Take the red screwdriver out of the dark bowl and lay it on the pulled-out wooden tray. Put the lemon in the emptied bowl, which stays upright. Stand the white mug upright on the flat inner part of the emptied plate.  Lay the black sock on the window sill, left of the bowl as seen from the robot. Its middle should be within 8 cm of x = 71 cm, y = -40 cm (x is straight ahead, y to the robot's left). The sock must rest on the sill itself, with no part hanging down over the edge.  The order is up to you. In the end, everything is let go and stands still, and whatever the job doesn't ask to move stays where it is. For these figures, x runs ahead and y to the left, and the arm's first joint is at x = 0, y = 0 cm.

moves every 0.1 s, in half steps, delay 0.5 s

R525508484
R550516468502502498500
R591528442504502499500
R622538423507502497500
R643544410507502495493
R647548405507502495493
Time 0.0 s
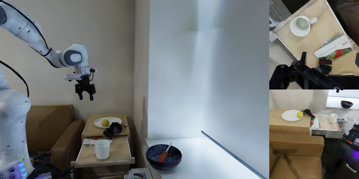C508 R425557509509599505412506548089e358456409

R649550405507502495491
R649550405507502495500
R649550407507502495494
R651548409507500495500
R654546414507502495494
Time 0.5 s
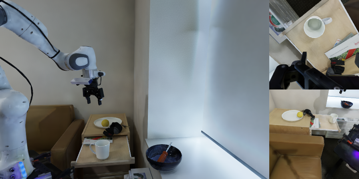C508 R445562496510599509414504551082e361455410

R658546417507502497500
R662546417507502497495
R666548416505502497500
R668548414505502495495
R670550413503502494500
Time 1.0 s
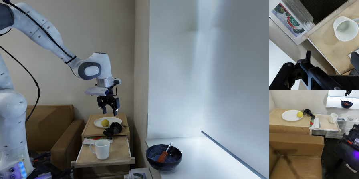C508 R471572477512598514415503553075e372455416

R671552411503502494494
R671552411503502494500
R660550415505500497495
R650548423506500499500
R627538444
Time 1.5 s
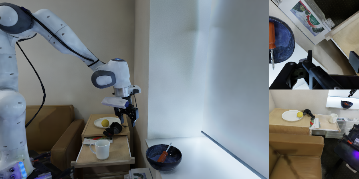C508 R498579460514597519417501556067e389458427

R606530461
R572518483
R544508501
R525500510506498499500
R513494510506498499500
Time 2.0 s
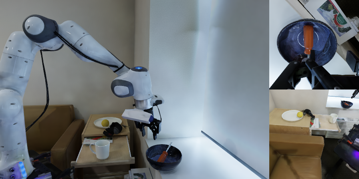C508 R524588442517596521419502559062e408467436

R509492508506498499500
R506492503
R502496500
hold
hold
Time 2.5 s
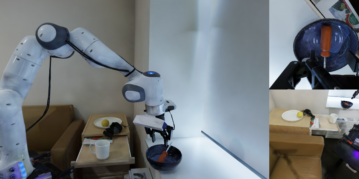C508 R532591440517596521419502558062e417474438

hold
hold
hold
hold
hold
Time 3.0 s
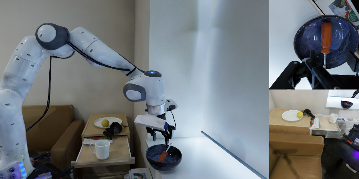C508 R533590440517596523418501558062e417474437

R503532509
R507562519
R514596529
R523620530
R528612525
R532596517
R531568509
R532546505
R528528503
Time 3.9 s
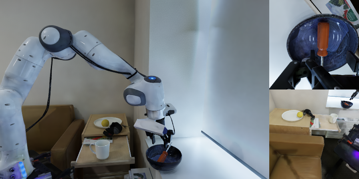C508 R532600445516596525418498557062e421478439

R524518502
R520514501
R518514501
R516512501
R514508498
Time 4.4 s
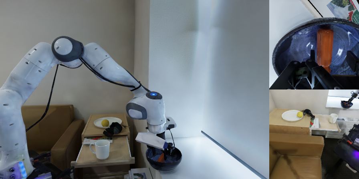C508 R534615448515596524418498558062e428486442

R514506498
R515502496
R513502496
R513502496
R511502498
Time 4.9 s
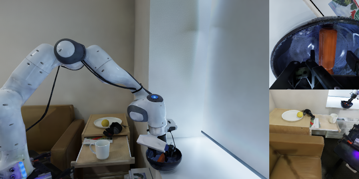C508 R535617448515596524418498558062e429488442

R506502499
hold
hold
hold
hold
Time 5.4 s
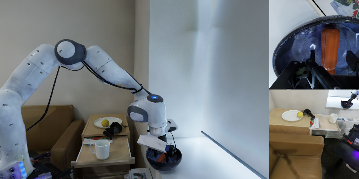C508 R536617448517596523418500558062e430488442

hold
R500498500500498500460
R500498500500498500460
R498500500502500500460
R498500502502500500460
R498500502500500500461
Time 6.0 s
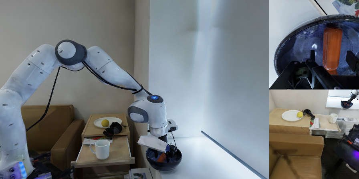C508 R537618448517596523418501558062e430489442

R498500500500500500471
R498500500500500500471
R498500500500500500471
hold
hold
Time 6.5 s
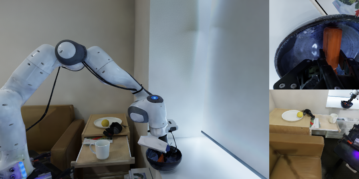C508 R537618448517596524418501557030e430488442

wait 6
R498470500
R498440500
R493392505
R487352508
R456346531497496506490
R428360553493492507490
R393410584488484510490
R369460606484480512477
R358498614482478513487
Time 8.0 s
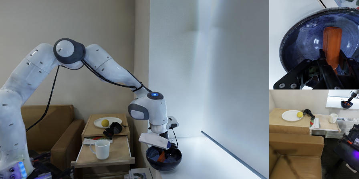C508 R540609449519595524418502557030e426485442

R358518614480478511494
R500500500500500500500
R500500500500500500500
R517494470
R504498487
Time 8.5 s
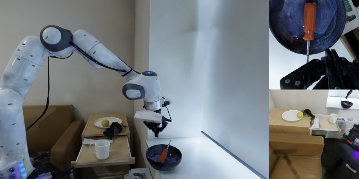C508 R526592467513597522411502546000e415474442

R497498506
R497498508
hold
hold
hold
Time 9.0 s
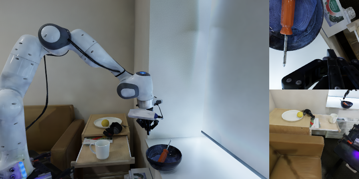C508 R521593471512597521410502543000e411472444

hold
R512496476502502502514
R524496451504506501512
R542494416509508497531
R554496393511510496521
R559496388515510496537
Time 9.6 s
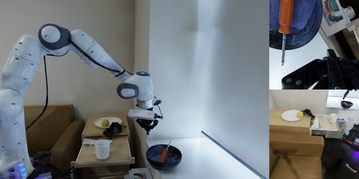C508 R520593473512597521409502542000e411472444

R560498394515510496528
R552502419513506496528
R546504443511504496519
R532508477509502497509
R520510499
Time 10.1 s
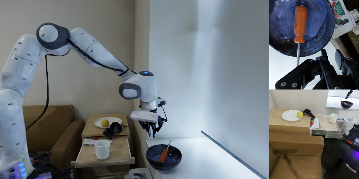C508 R527592457514596524412501547032e414472440

R513510510
R510508514
R509506510
R509506508
R506506503
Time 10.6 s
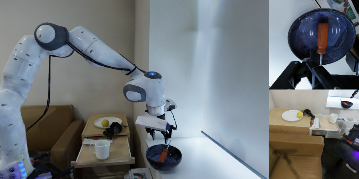C508 R533591443517594528414500551061e417474434

R504506501
R502504498
hold
hold
hold
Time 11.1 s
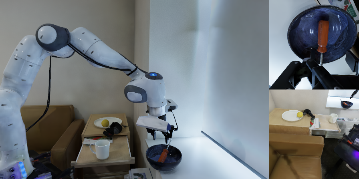C508 R534591445517594530414499551060e418474435

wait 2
R503528509
R508558515500504498500
R515590523
R522612526498506498500
R525606522
R528590517
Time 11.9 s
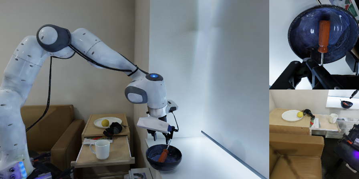C508 R534592445517594530414499551060e420476435

R527564510
R525542506
R522526504
R518518501
R516514501
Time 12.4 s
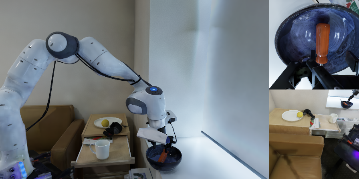C508 R535609451516594531415497552060e426482437

R514514500
R510512500
R509508497
R509506497
R509502495
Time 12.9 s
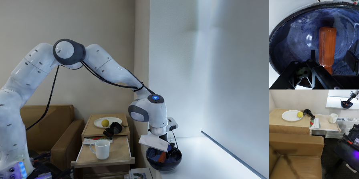C508 R537616453517594531415497553060e430488439

R507502495
R505502497
hold
hold
hold
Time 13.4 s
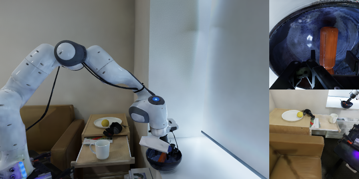C508 R538617453517594531415498553060e431489439

hold
hold
R498500500500500500460
R498500500500500500460
R498500500500500500460
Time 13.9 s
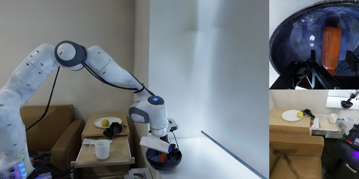C508 R539617453518594530415500553060e431489439

R498500500500500500460
R498500500500500500463
R498500500500500500471
R498500500500500500471
R498500500500500500471
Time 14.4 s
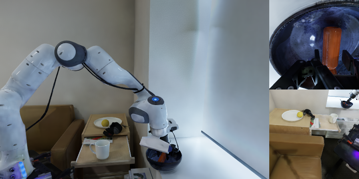C508 R539617453518594530415500553038e431489439

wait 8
R498468500
R498436500
R493386505
R486342510
R451344537495494505490
R419360562490488509490
R381416592484482512490
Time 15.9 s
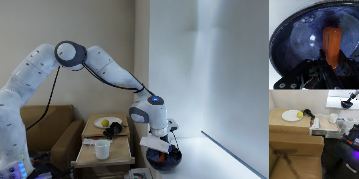C508 R539616453519593530415500553029e429487439

R358464610480480513490
R349500619477480515490
R351516615476480512490
R360516609474480508490
R367512606475480506490
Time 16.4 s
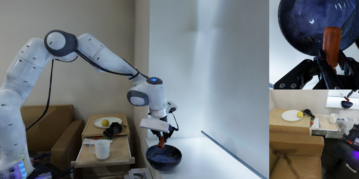C508 R535593461519594530412503547029e420477440

R371508604477480504490
R373504607477480504490
R377504607479480505490
R379506610479482505490
R384526602477480504490
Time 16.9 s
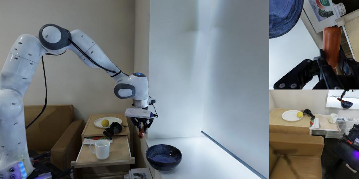C508 R508597488507598519405501531029e408471447

R391546596475480506490
R420588568479486505490
R452626545484496501490
R491640517488502498490
R516640503490504496490
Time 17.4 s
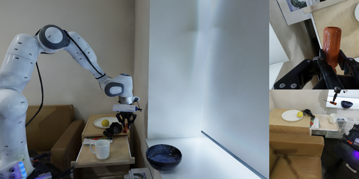C508 R483601513501600509401500514029e401470455

R526618502494506497490
R527594507496506497490
R526570512500506500490
R524554514
R522542514
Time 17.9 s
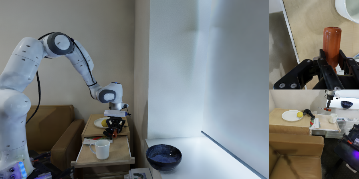C508 R468621522499600501400499506029e401477465

R520534511
R518528511
R516524511
R516520511
R517520509
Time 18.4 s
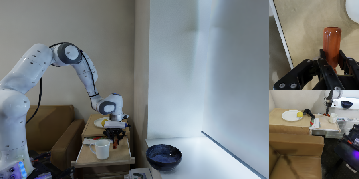C508 R469636521499600500400499507029e407486471

R517518509
R517518509
R517514509
R517508507
R517504507
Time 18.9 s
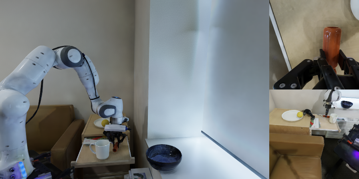C508 R469641522499600500400499508029e409490473

R517502507
R517500507
R515502509
R513502506
R508502503
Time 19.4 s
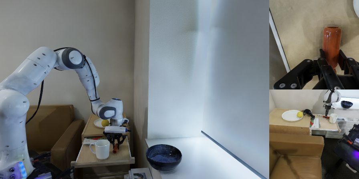C508 R469643522499600500400499508029e410491474

hold
hold
hold
R496498497
hold
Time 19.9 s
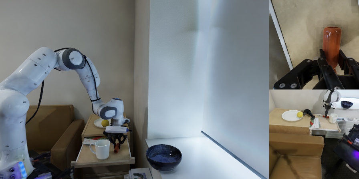C508 R471643523500600501400500508029e411492474

R498498498498500500520
R498498498498500500520
R500498500498500498520
R500498498498500498513
hold
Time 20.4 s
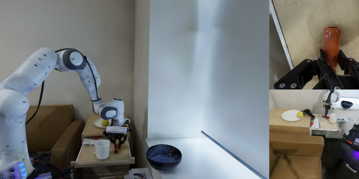C508 R471643523499600500400499508029e411492474

hold
hold
hold
hold
hold
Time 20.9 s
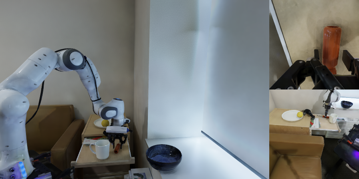C508 R471643523499600500400499508049e411492474

hold
hold
hold
hold
hold
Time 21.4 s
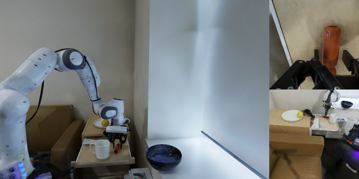C508 R471643523499600500400500508049e410492474

hold
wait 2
R500470502
R502440502
R500394502
R494358501
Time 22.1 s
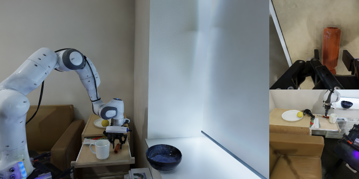C508 R471643522500600499400500508049e410491474

R478340521
R463334539
R443366576501498504509
R428402606504496503509
R422442629504494501513
R423468645504494501506
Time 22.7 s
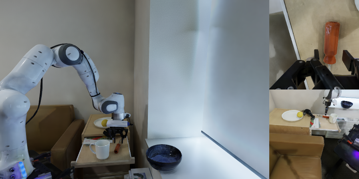C508 R473628525501600500400501508049e405485471

R428482654502494502511
R434488657502494502506
R441492663502494500510
R442494665502494500505
R442494667502494500511
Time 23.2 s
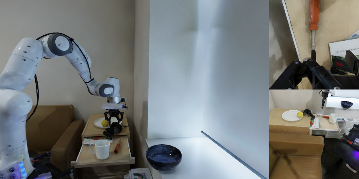C508 R460607544502600503400502506064e396476468

R442494669502494502506
R445496661502494502510
R450498654502494502500
R463502628502496500507
R472506607
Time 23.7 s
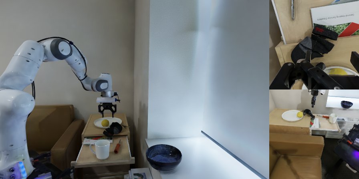C508 R446602571503600506400503502077e391482476

R486510571
R497512544
R504512525
R503510517
R502508512
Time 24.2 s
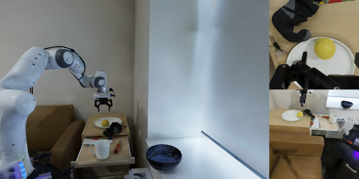C508 R435598595504600508400504499089e389491485

R502506512
R500502510
R499500508
R497498504
R496498499
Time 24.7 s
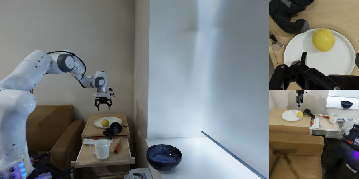C508 R434600600504600508400504499089e389497489

R496498497
R496498497
R499498496
R499498496
R499498496
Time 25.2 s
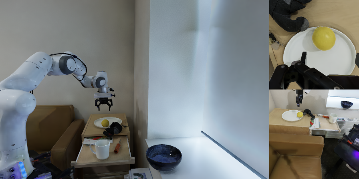C508 R435600601503600508400503499089e390499490

R499498496
R499498496
R499498496
R500526498
R500554500
R504594503
R506624511
R508630515
R509620520
R510592524
R510566528506498499500
R510544528506498499500
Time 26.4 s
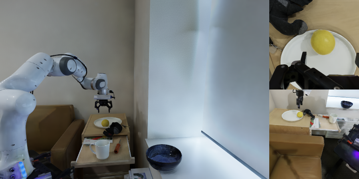C508 R434609600502600506400502499089e391503491

R510534526506498499500
R510526524506498499500
R510524524
R509524522
R509524522
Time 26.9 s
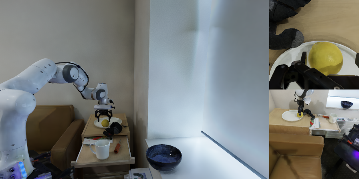C508 R434626600502600505400502499089e392512495

R507520519
R507516519
R507512519
R507510517
R507508517
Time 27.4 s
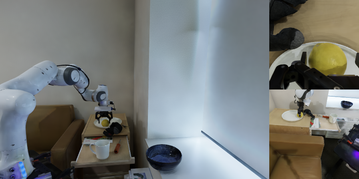C508 R434630600502600506400502498089e393515495

R505510517
R506510513
R502508511
R501504506
hold
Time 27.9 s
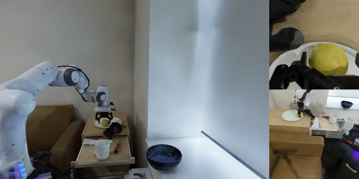C508 R435630601502600506400502498089e393517496

hold
hold
hold
hold
R499500496
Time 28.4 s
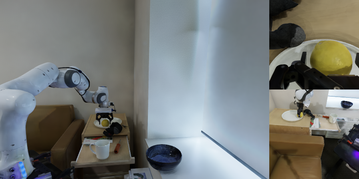C508 R435632603503600508400503498089e393518496

R499500496
R499500496
R499500496
R499500496
R499500496498502500460
R499500496498500500460
R499500496498500500460
R499500496498500500460
R499500496498500500460
R499502496498500500460
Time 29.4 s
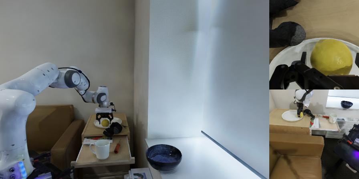C508 R435632603503600508400503498087e393519496

R499502496498500500460
R499502496498500500460
R499502496
R499502496
R499502496
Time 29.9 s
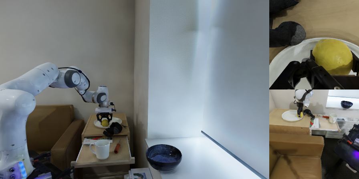C508 R435631603503600508400503498062e393518496

R499502496
R499502496
R499502496
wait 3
R500472498
R500442498
R505394495
R511350494
R530324468504506499490
R542316440504510499490
R561348399504518499490
R572384368504526501490
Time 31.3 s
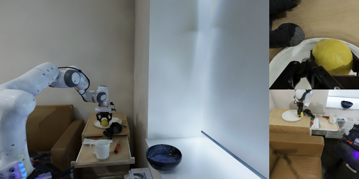C508 R434629602502600506400502497062e393515495

R578424347504530501490
R577448342506530501490
R574460346508530499490
R573462352511530498490
R572458356512530498490
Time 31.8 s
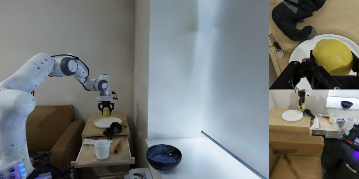C508 R443603592503600505400503504062e393497487

R574456360514530498490
R577454365514530498490
R581456367515530496490
R586458372515528496490
R590460375513526496490
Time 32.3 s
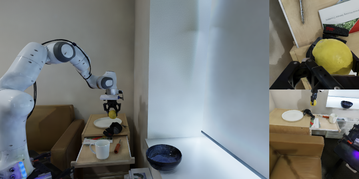C508 R460599560504600500402504521062e396481473

R595462380513526494490
R598462382513524494490
R602464385513524494490
R606466386513524492490
R612468387513524492490
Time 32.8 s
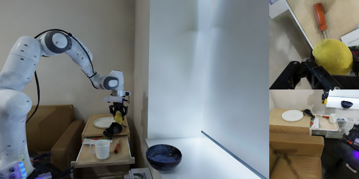C508 R476596530504600499409504540062e398472461

R616470387513526492490
R619472390511526492490
R623474391511524492490
R631476394510524491490
R637480395508524491490
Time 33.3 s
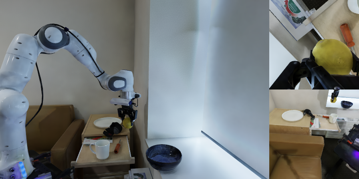C508 R493594501503600498417504556062e401469452

R643484394508524491490
R645486392505524493490
R642488400505522493490
R639488407505520493490
R621488431505516493490
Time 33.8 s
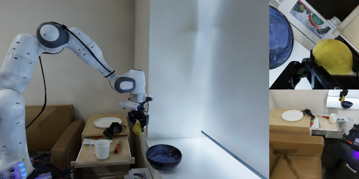C508 R510592474504600499429503570062e408470446

R605488450505512493490
R582486481505504493490
R564486503506500491490
R550484516506498491490
R543482519506498491490
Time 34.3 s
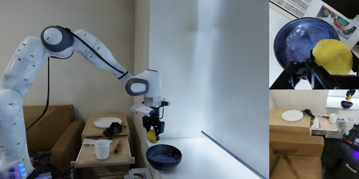C508 R528593450504600498441504581062e417475443

R541482519505498493490
R539482519505498493490
R534486514505498493490
R523492508503498494490
R512498500
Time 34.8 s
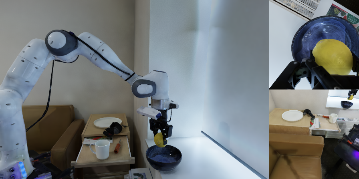C508 R533593446504600498444504583062e422479442

R507500497
R503502496
hold
hold
hold
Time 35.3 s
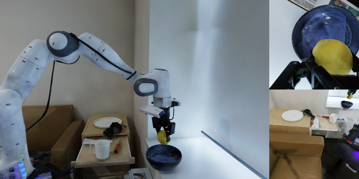C508 R538591449508600500443504582062e422480442

hold
hold
hold
hold
R496500501
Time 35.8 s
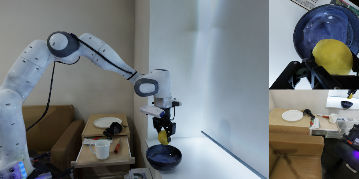C508 R539591448508600500443504582062e423481442

R496534501
R496566501
R496602501
R498624500
R500614500
R502596498
R504566501
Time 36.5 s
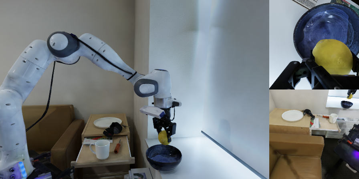C508 R539593449509600501443504582062e424482443

R506542501
R508524501
R510514502
R510512502
R510512504
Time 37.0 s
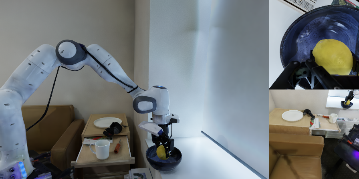C508 R537615448508600500443505582062e429489445

R510510504
R510508504
R510506504
R510506504
R510506504
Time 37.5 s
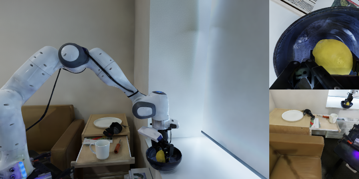C508 R537619448508600500443505582062e431492445

R508506503
R506506501
R502506500
R498506500
R496506499
R496506499
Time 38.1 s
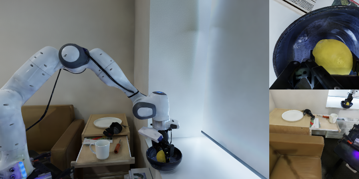C508 R538619449509600500443505582062e431492445

R496506499
R496504499
R496504499
R496504499
R496504499
R494504499500500502520
R494504499500500502520
R494504499500500502520
R496502497500500502513
R500492498
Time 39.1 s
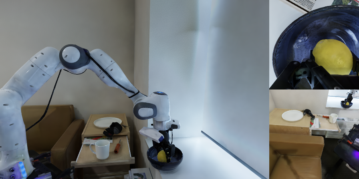C508 R539619449509600501443505582062e432493445

R500484498
R500484500
R496486499
R492490499
R490492498
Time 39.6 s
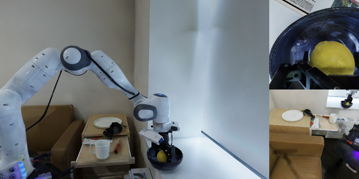C508 R538622449508600500443504582082e433494445

R492494499
R492496499
R492498497
R492500497
R494500497
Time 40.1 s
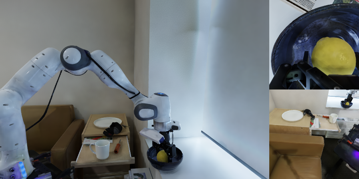C508 R539620449508600501443504582082e433494445

R496500497
hold
hold
hold
hold
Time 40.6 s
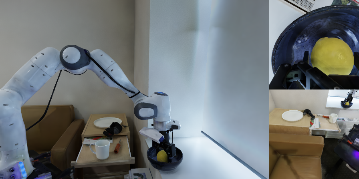C508 R538620449508600501443504582082e432493445

R502470500
R502440500
R496394501
R488360502
R451366514500498500500
R419384525503498496500
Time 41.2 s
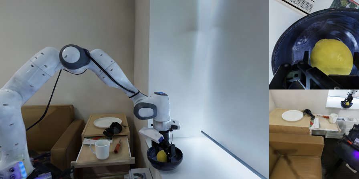C508 R538619449508600501443504582082e431491444

R372436542507498495492
R340478551508498491492
R323506556510496489488
R314516559510496487495
R315514563512496486491
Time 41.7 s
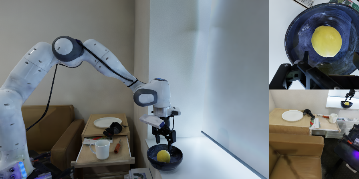C508 R537598451510599503441503580082e423481442

R320508561515498484500
R324504562517498485492
R328500561517498485495
R332500559517496485491
R336500558515494484495
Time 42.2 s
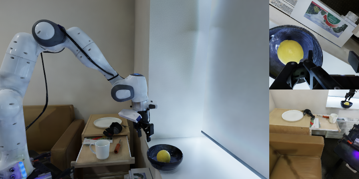C508 R507598463514599509436502577068e405467439

R350498552513494484492
R362498550510494486500
R394496541508496487495
R421496538508496489500
R461492526506498491500
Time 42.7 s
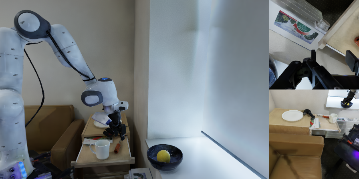C508 R473602476521596519434499575055e389459435

R495492519503498492500
R517490517503500494500
R525490518
R525490518
R524490516
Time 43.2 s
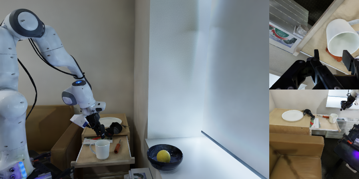C508 R449603482525593525431499572049e379457435

R520494513
R515498507
R508504501
R504506499
R500508498
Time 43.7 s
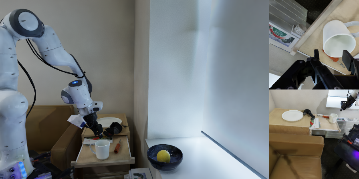C508 R449602484527593526430500571049e378457436

R500506498
hold
hold
hold
hold
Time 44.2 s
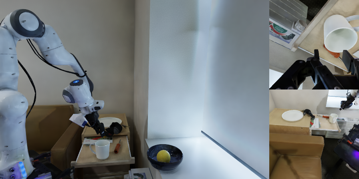C508 R451602485528592527431500572049e379457436

hold
R507526509
R515556519
R527588531e583550599
R540614541e595566625
R546616540e587572626
R545608534
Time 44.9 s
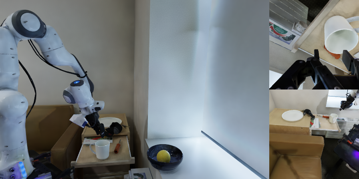C508 R451602484528592526431500572049e381458439

R534584526
R525560522
R517538519
R514522516
R512516514
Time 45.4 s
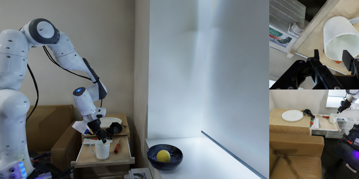C508 R454617489528592527432499573049e390464450

R510514512
R507510509
R503506507
R501502506
R501500506
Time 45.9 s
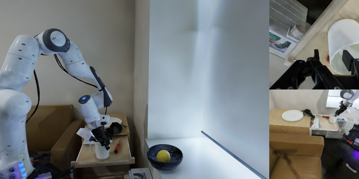C508 R457625491527593525431501572049e396471461

R501498508
R501500506
R499500506
hold
hold
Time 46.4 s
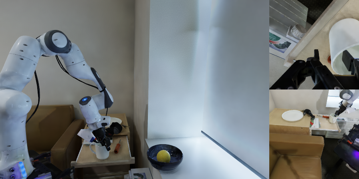C508 R458627491527593525431501573049e397472462

hold
hold
hold
R498500498500500500460
R498500498500500500460
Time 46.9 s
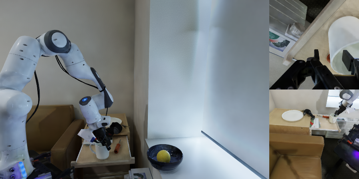C508 R458627493528592526431500572049e396472462

R498500498500500500460
R498500500500500500464
R498500500500498500474
R498500500500498500484
R498498498500500500493
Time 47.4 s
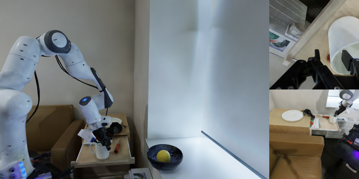C508 R458627492528592526431500572036e396472463

R498498498500500500493
R498498498500500500493
hold
hold
hold
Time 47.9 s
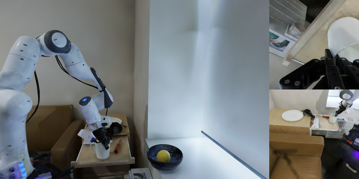C508 R458627492528592526431500572008e396472462

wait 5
R499470504
R499440508
R499394520
R502378525
R509370532505502497493
R512396524507504495493
R514412525505504495493e443458440
R507424532505504497493
R497434542
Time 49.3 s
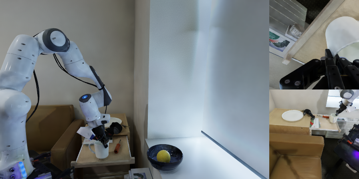C508 R456620493525594524430501571007e395469457

R495430554
R485420564506502501493
R485418605506496501493
R481416641508490503493e470486471
R479430679508486503493
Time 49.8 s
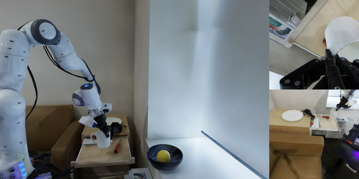C508 R459607496527593525429502570007e389462446

R481444702508484501493
R492464707506484499493
R507482706504486499493
R513494707502486498493
R514502711502486498493
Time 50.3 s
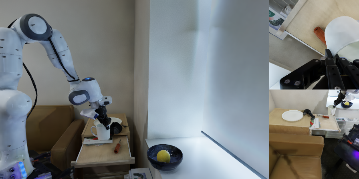C508 R456598511524593527425501566007e383460444

R511502717502484498493
R508502720504484499493
R506500722504484499493
R506500722504484501493
R504500722504486501493
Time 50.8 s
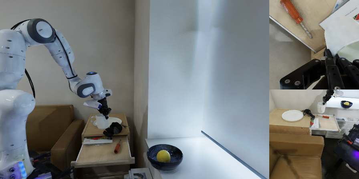C508 R451593543519593531417498556007e383464454

R504500722504486501493
R502502721504486499493
R502504721504484499493
R503526705504486499493
R504546687506488499493
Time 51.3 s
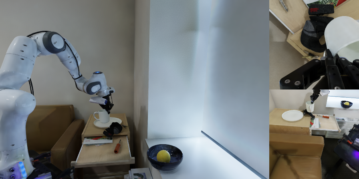C508 R448594577514593534410497544007e387476471

R508566647506494499493
R511578615
R515572583
R514560563504506501493
R512540549504506501493
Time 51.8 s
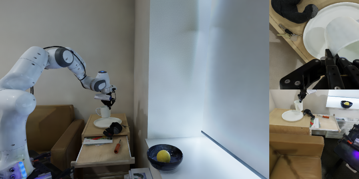C508 R446595608509593535405497532007e390494486

R512526540506506501493
R511516534506506501493
R509510530506508501493
R508508528506508501493
R506506527506506501493
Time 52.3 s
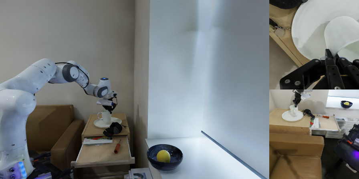C508 R445611619508593535404497529007e393512494

R506506525506506501493
R506508525506506501493
R504506525506506501493
R504506523504506501493
R503506521504506503493
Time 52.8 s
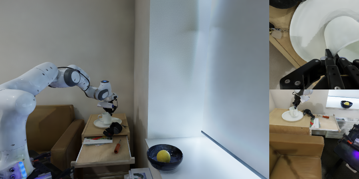C508 R446615621508593536404497529007e393518496

R503504519504506503493
R503504519504508503493
R503504517504508503493
R501504516504506501493
R502504512
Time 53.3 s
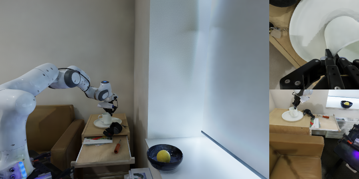C508 R446615622509593536404498529007e394520496

R501502508
R499502506
hold
hold
hold
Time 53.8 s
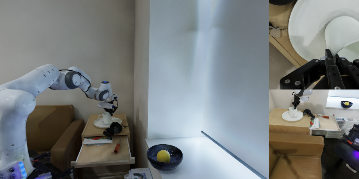C508 R447615623509592537405496532007e395522496

hold
hold
hold
hold
hold
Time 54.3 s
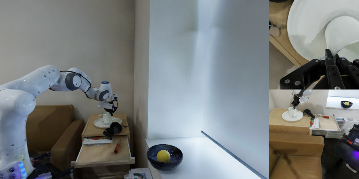C508 R447616624509592538405496532007e395523496

hold
R498502498500500500538
R498502498500500500538
R498500498500500500536
R500498498500500500526
R502494498500500500517
R503494496500500500508
R503494496
R503494496
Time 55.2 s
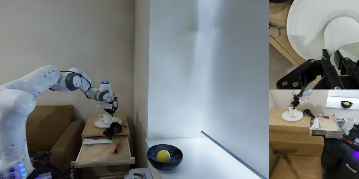C508 R446616624509592537405496532028e395523496

R503496496
R503496496
R503496496
R501496496
R499498496
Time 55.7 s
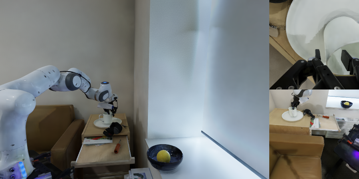C508 R447616625509592538405496532045e395523496

R499498496
hold
hold
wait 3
R496474489
R493448479
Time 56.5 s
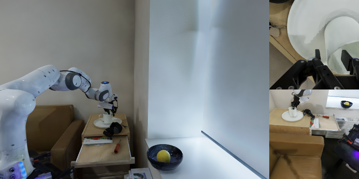C508 R447616624509592538405496532045e395522496

R491418466
R489398456
R492412448498490500500
R495434444494482497500
R499466445489462494500
R503488448485446491500
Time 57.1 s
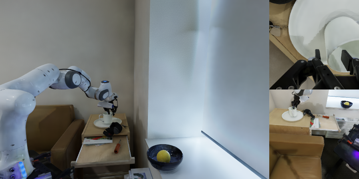C508 R447611623509592538405496532045e394517495

R508500451484434489505
R516504454482428489505
R519506457482426487506
R521504461482426487500
R522504463484426487500
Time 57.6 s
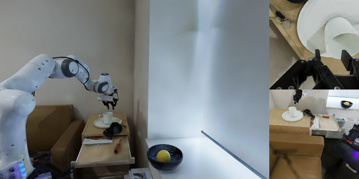C508 R447598614507593535401501517045e394503490

R524502467484424487500
R527502470484424487500
R529502470484426487500
R531502473484426485507
R533504473486426486507
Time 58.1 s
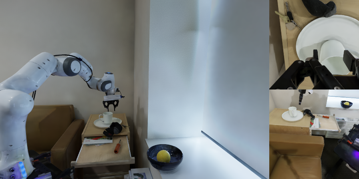C508 R450600604500597525405508469052e399500486

R533506473486426488507
R533506473484428487500
R529502486489450490500
R520500499495472495500
R515498509500488498500
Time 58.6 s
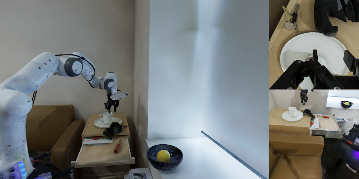C508 R453601595500599513432509427059e402500485

R514498512
R514498512
R514498512
R514500512
R510502512
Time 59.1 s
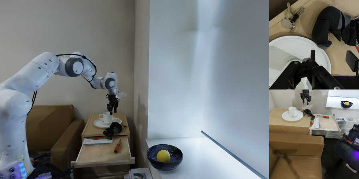C508 R455602590502600506459506409061e403500484

R507506509
R503508507
R499506504
hold
hold
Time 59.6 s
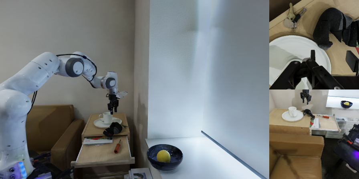C508 R457601591502600506459507409061e404500484

hold
hold
hold
hold
hold
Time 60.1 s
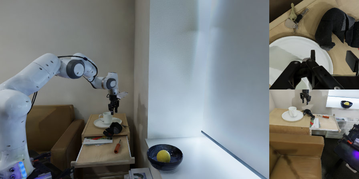C508 R457602592502600507459507409061e405502485

hold
R504530499500510500500
R510562500502520500500
R516596501502526500500
R521620506504528499500
R520616511505522497500
R517602517507514497500
R515578521507510497500
R513560522505506497500
R513544522505506497500
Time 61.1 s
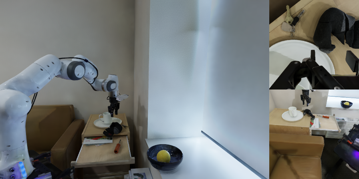C508 R458611591502600506452506413061e406506486

R513536522505506497500
R513532520505504497500
R511528518505504497500
R512526516505504497500
R510524516505504497500
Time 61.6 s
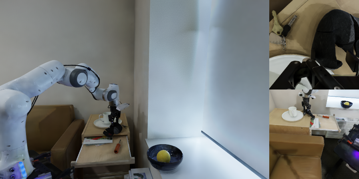C508 R459627591501600506448505415061e407515488

R510524516505504495500
R510524516505504495500
R508520513505504497500
R508514513505504497500
R510510512505504497500
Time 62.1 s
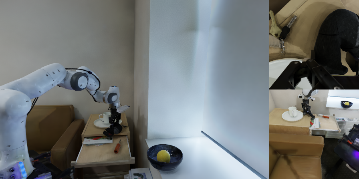C508 R459631592501600506448505415061e408520489

R510506512505504497500
R508506511505504497500
R508508511505504497500
R507508509
R503506509
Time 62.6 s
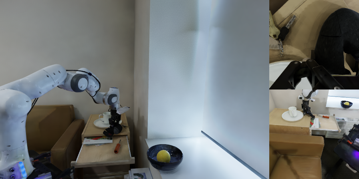C508 R459633592501600506448506415061e408522490

R499504504
R500500502
hold
hold
hold
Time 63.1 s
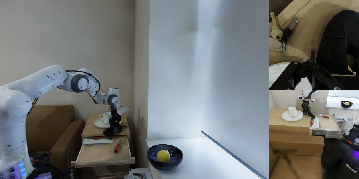C508 R460634593503600508447508416061e407522490

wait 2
R498500498498500500460
R498500498498500500460
R498500498498500500460
R498500498498500500460
R498500498498500500462
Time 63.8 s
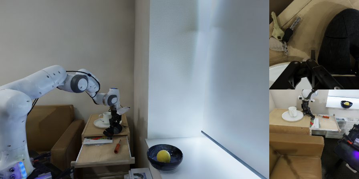C508 R461634594503600508446509416061e407523491

R497504493498500502469
R495508491498500502471
R495508491498500502471
R495506491498500502471
R495506491
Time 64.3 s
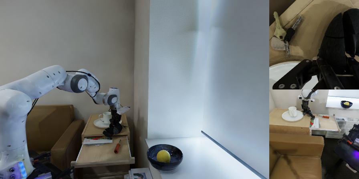C508 R461633595504600509446510416030e407523491

R495506493
R495506493
R497506493
R497506493
R497506493
R497506493
R497506493
R497506493
R497506493
R497506493
R497506493
R497506493
R497506493
R497506493
R497506493
R497506493
R497476493
R495446493
R485398481
R474352473
R453320454
R432306434
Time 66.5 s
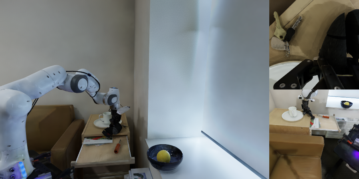C508 R461633594503600508446509416029e407521490

R423314402
R421328378
R450362346502514500490
R480392326504528501490
R520428317504536499490
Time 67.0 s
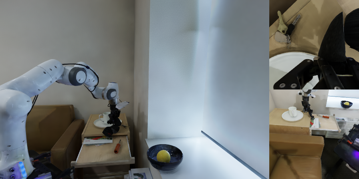C508 R457616591503600507446508416029e404506486

R546452317506538499490
R557466325507540497490
R562472336509540497490
R560470346509538495490
R561468352509538495490
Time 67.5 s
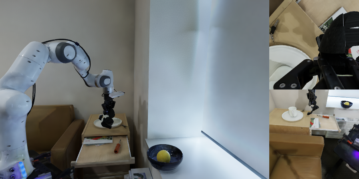C508 R451595565502600502437503422029e397479470

R563466354507538493490
R566466357507538493490
R570466359507538493490
R573468362507538493490
R598478384510538491490
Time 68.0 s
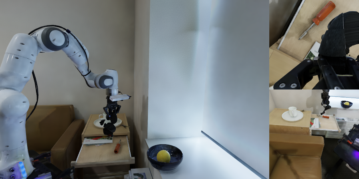C508 R463595530500600499419500442029e395468455

R622486409510538489490
R651502460508534487490
R676518503509528485490
R686538539507520485490
R688554555507516485490
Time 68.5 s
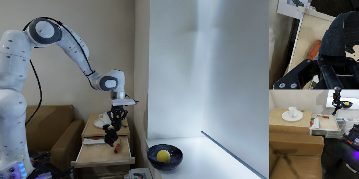C508 R476595498499600497406498466029e396464446

R681568558505508483490e616606556
R673574555505504481490e612610547
R667568554507500481490
R664560551507498481490
R662542551508496479490
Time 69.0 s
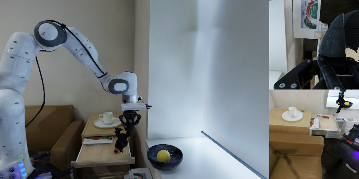C508 R499599489503600500401502485029e406470447

R662528553508496477490
R658516552510494477490
R656508552510494477490
R652502549510494473490
R646498546511494469490
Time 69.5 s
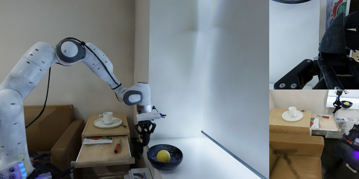C508 R523614492509600499401509488029e422487455

R641496543509492467490
R637494543509492467490
R621490538509492469490
R610488534507494471490
R590484529506494477490
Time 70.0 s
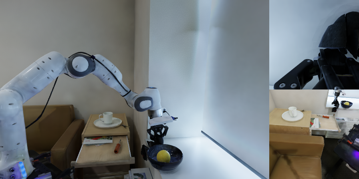C508 R544619496520598501403520489029e432503457

R577482527506494479490
R565478523503494480490
R560476520503494482490
R550478518503494484490
R542478517502494486490
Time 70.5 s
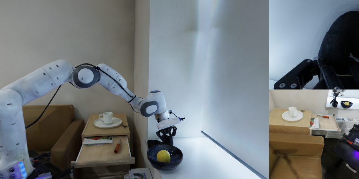C508 R559622499531595505406532489029e437515458

R536478514502496488490
R534478514502496488490
R532478513502496488490
R531478511502496488490
R527480508502496490490
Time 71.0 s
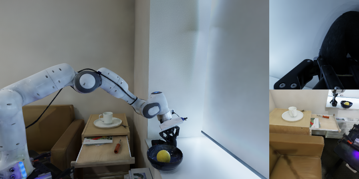C508 R564622501535594506407535489029e438520457

R517486507501496494490
R510492504
R503498505
hold
R497502504
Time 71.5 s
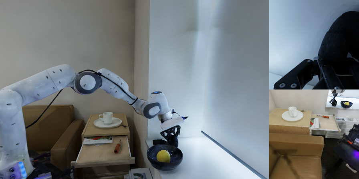C508 R567620502538592507409539489029e438521457

R497500504
R498500502
hold
hold
hold
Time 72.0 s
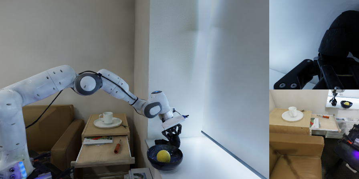C508 R569619502540591507409540488029e439522457

R498498500500500500527
R498498500500500500527
R498498500500500500527
R498498500500500500519
R498500500500500500510
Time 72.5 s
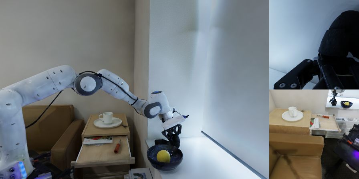C508 R569619503540592508409540487029e439522457

R498500500
R498500498
R498500498
R496500497
hold
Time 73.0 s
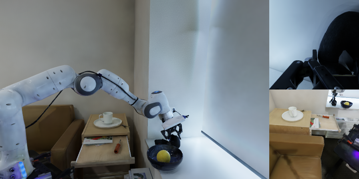C508 R569619503540591508409540487056e439522457

hold
R496500497
R485474495
R475446494
R455404491
R437370490
R425354488
R416354482497502506500
R421380475497502506500
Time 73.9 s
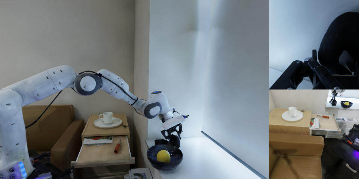C508 R569618502541591508410541488056e438518457

R428410470495504507500
R446450471495504507500
R464480474495504505500
R477498478495504505500
R487504482495504503500
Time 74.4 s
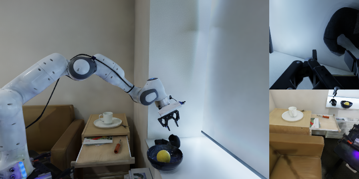C508 R561593504542590510411543487056e431500456

R494500485496504501500
R498496488
R499492492
R497492495
R496496497
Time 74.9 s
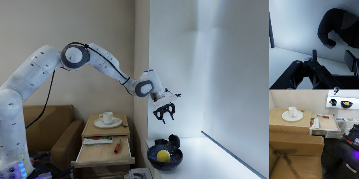C508 R555587501540591510410541487056e426490454

hold
hold
hold
hold
hold
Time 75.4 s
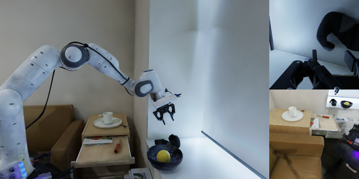C508 R555586500540591508410541487056e425490454

hold
hold
hold
hold
hold
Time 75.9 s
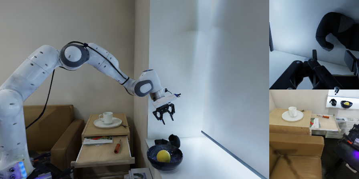C508 R554587500540592507409540488056e425490454

hold
hold
hold
hold
hold
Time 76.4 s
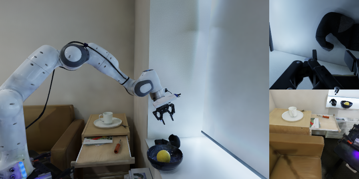C508 R554587500540592507409540488056e425490454

hold
hold
hold
hold
hold
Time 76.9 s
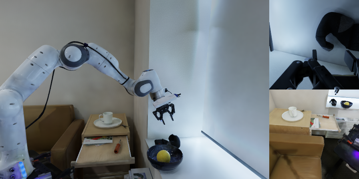C508 R554587500540592507409540488056e425490454

done
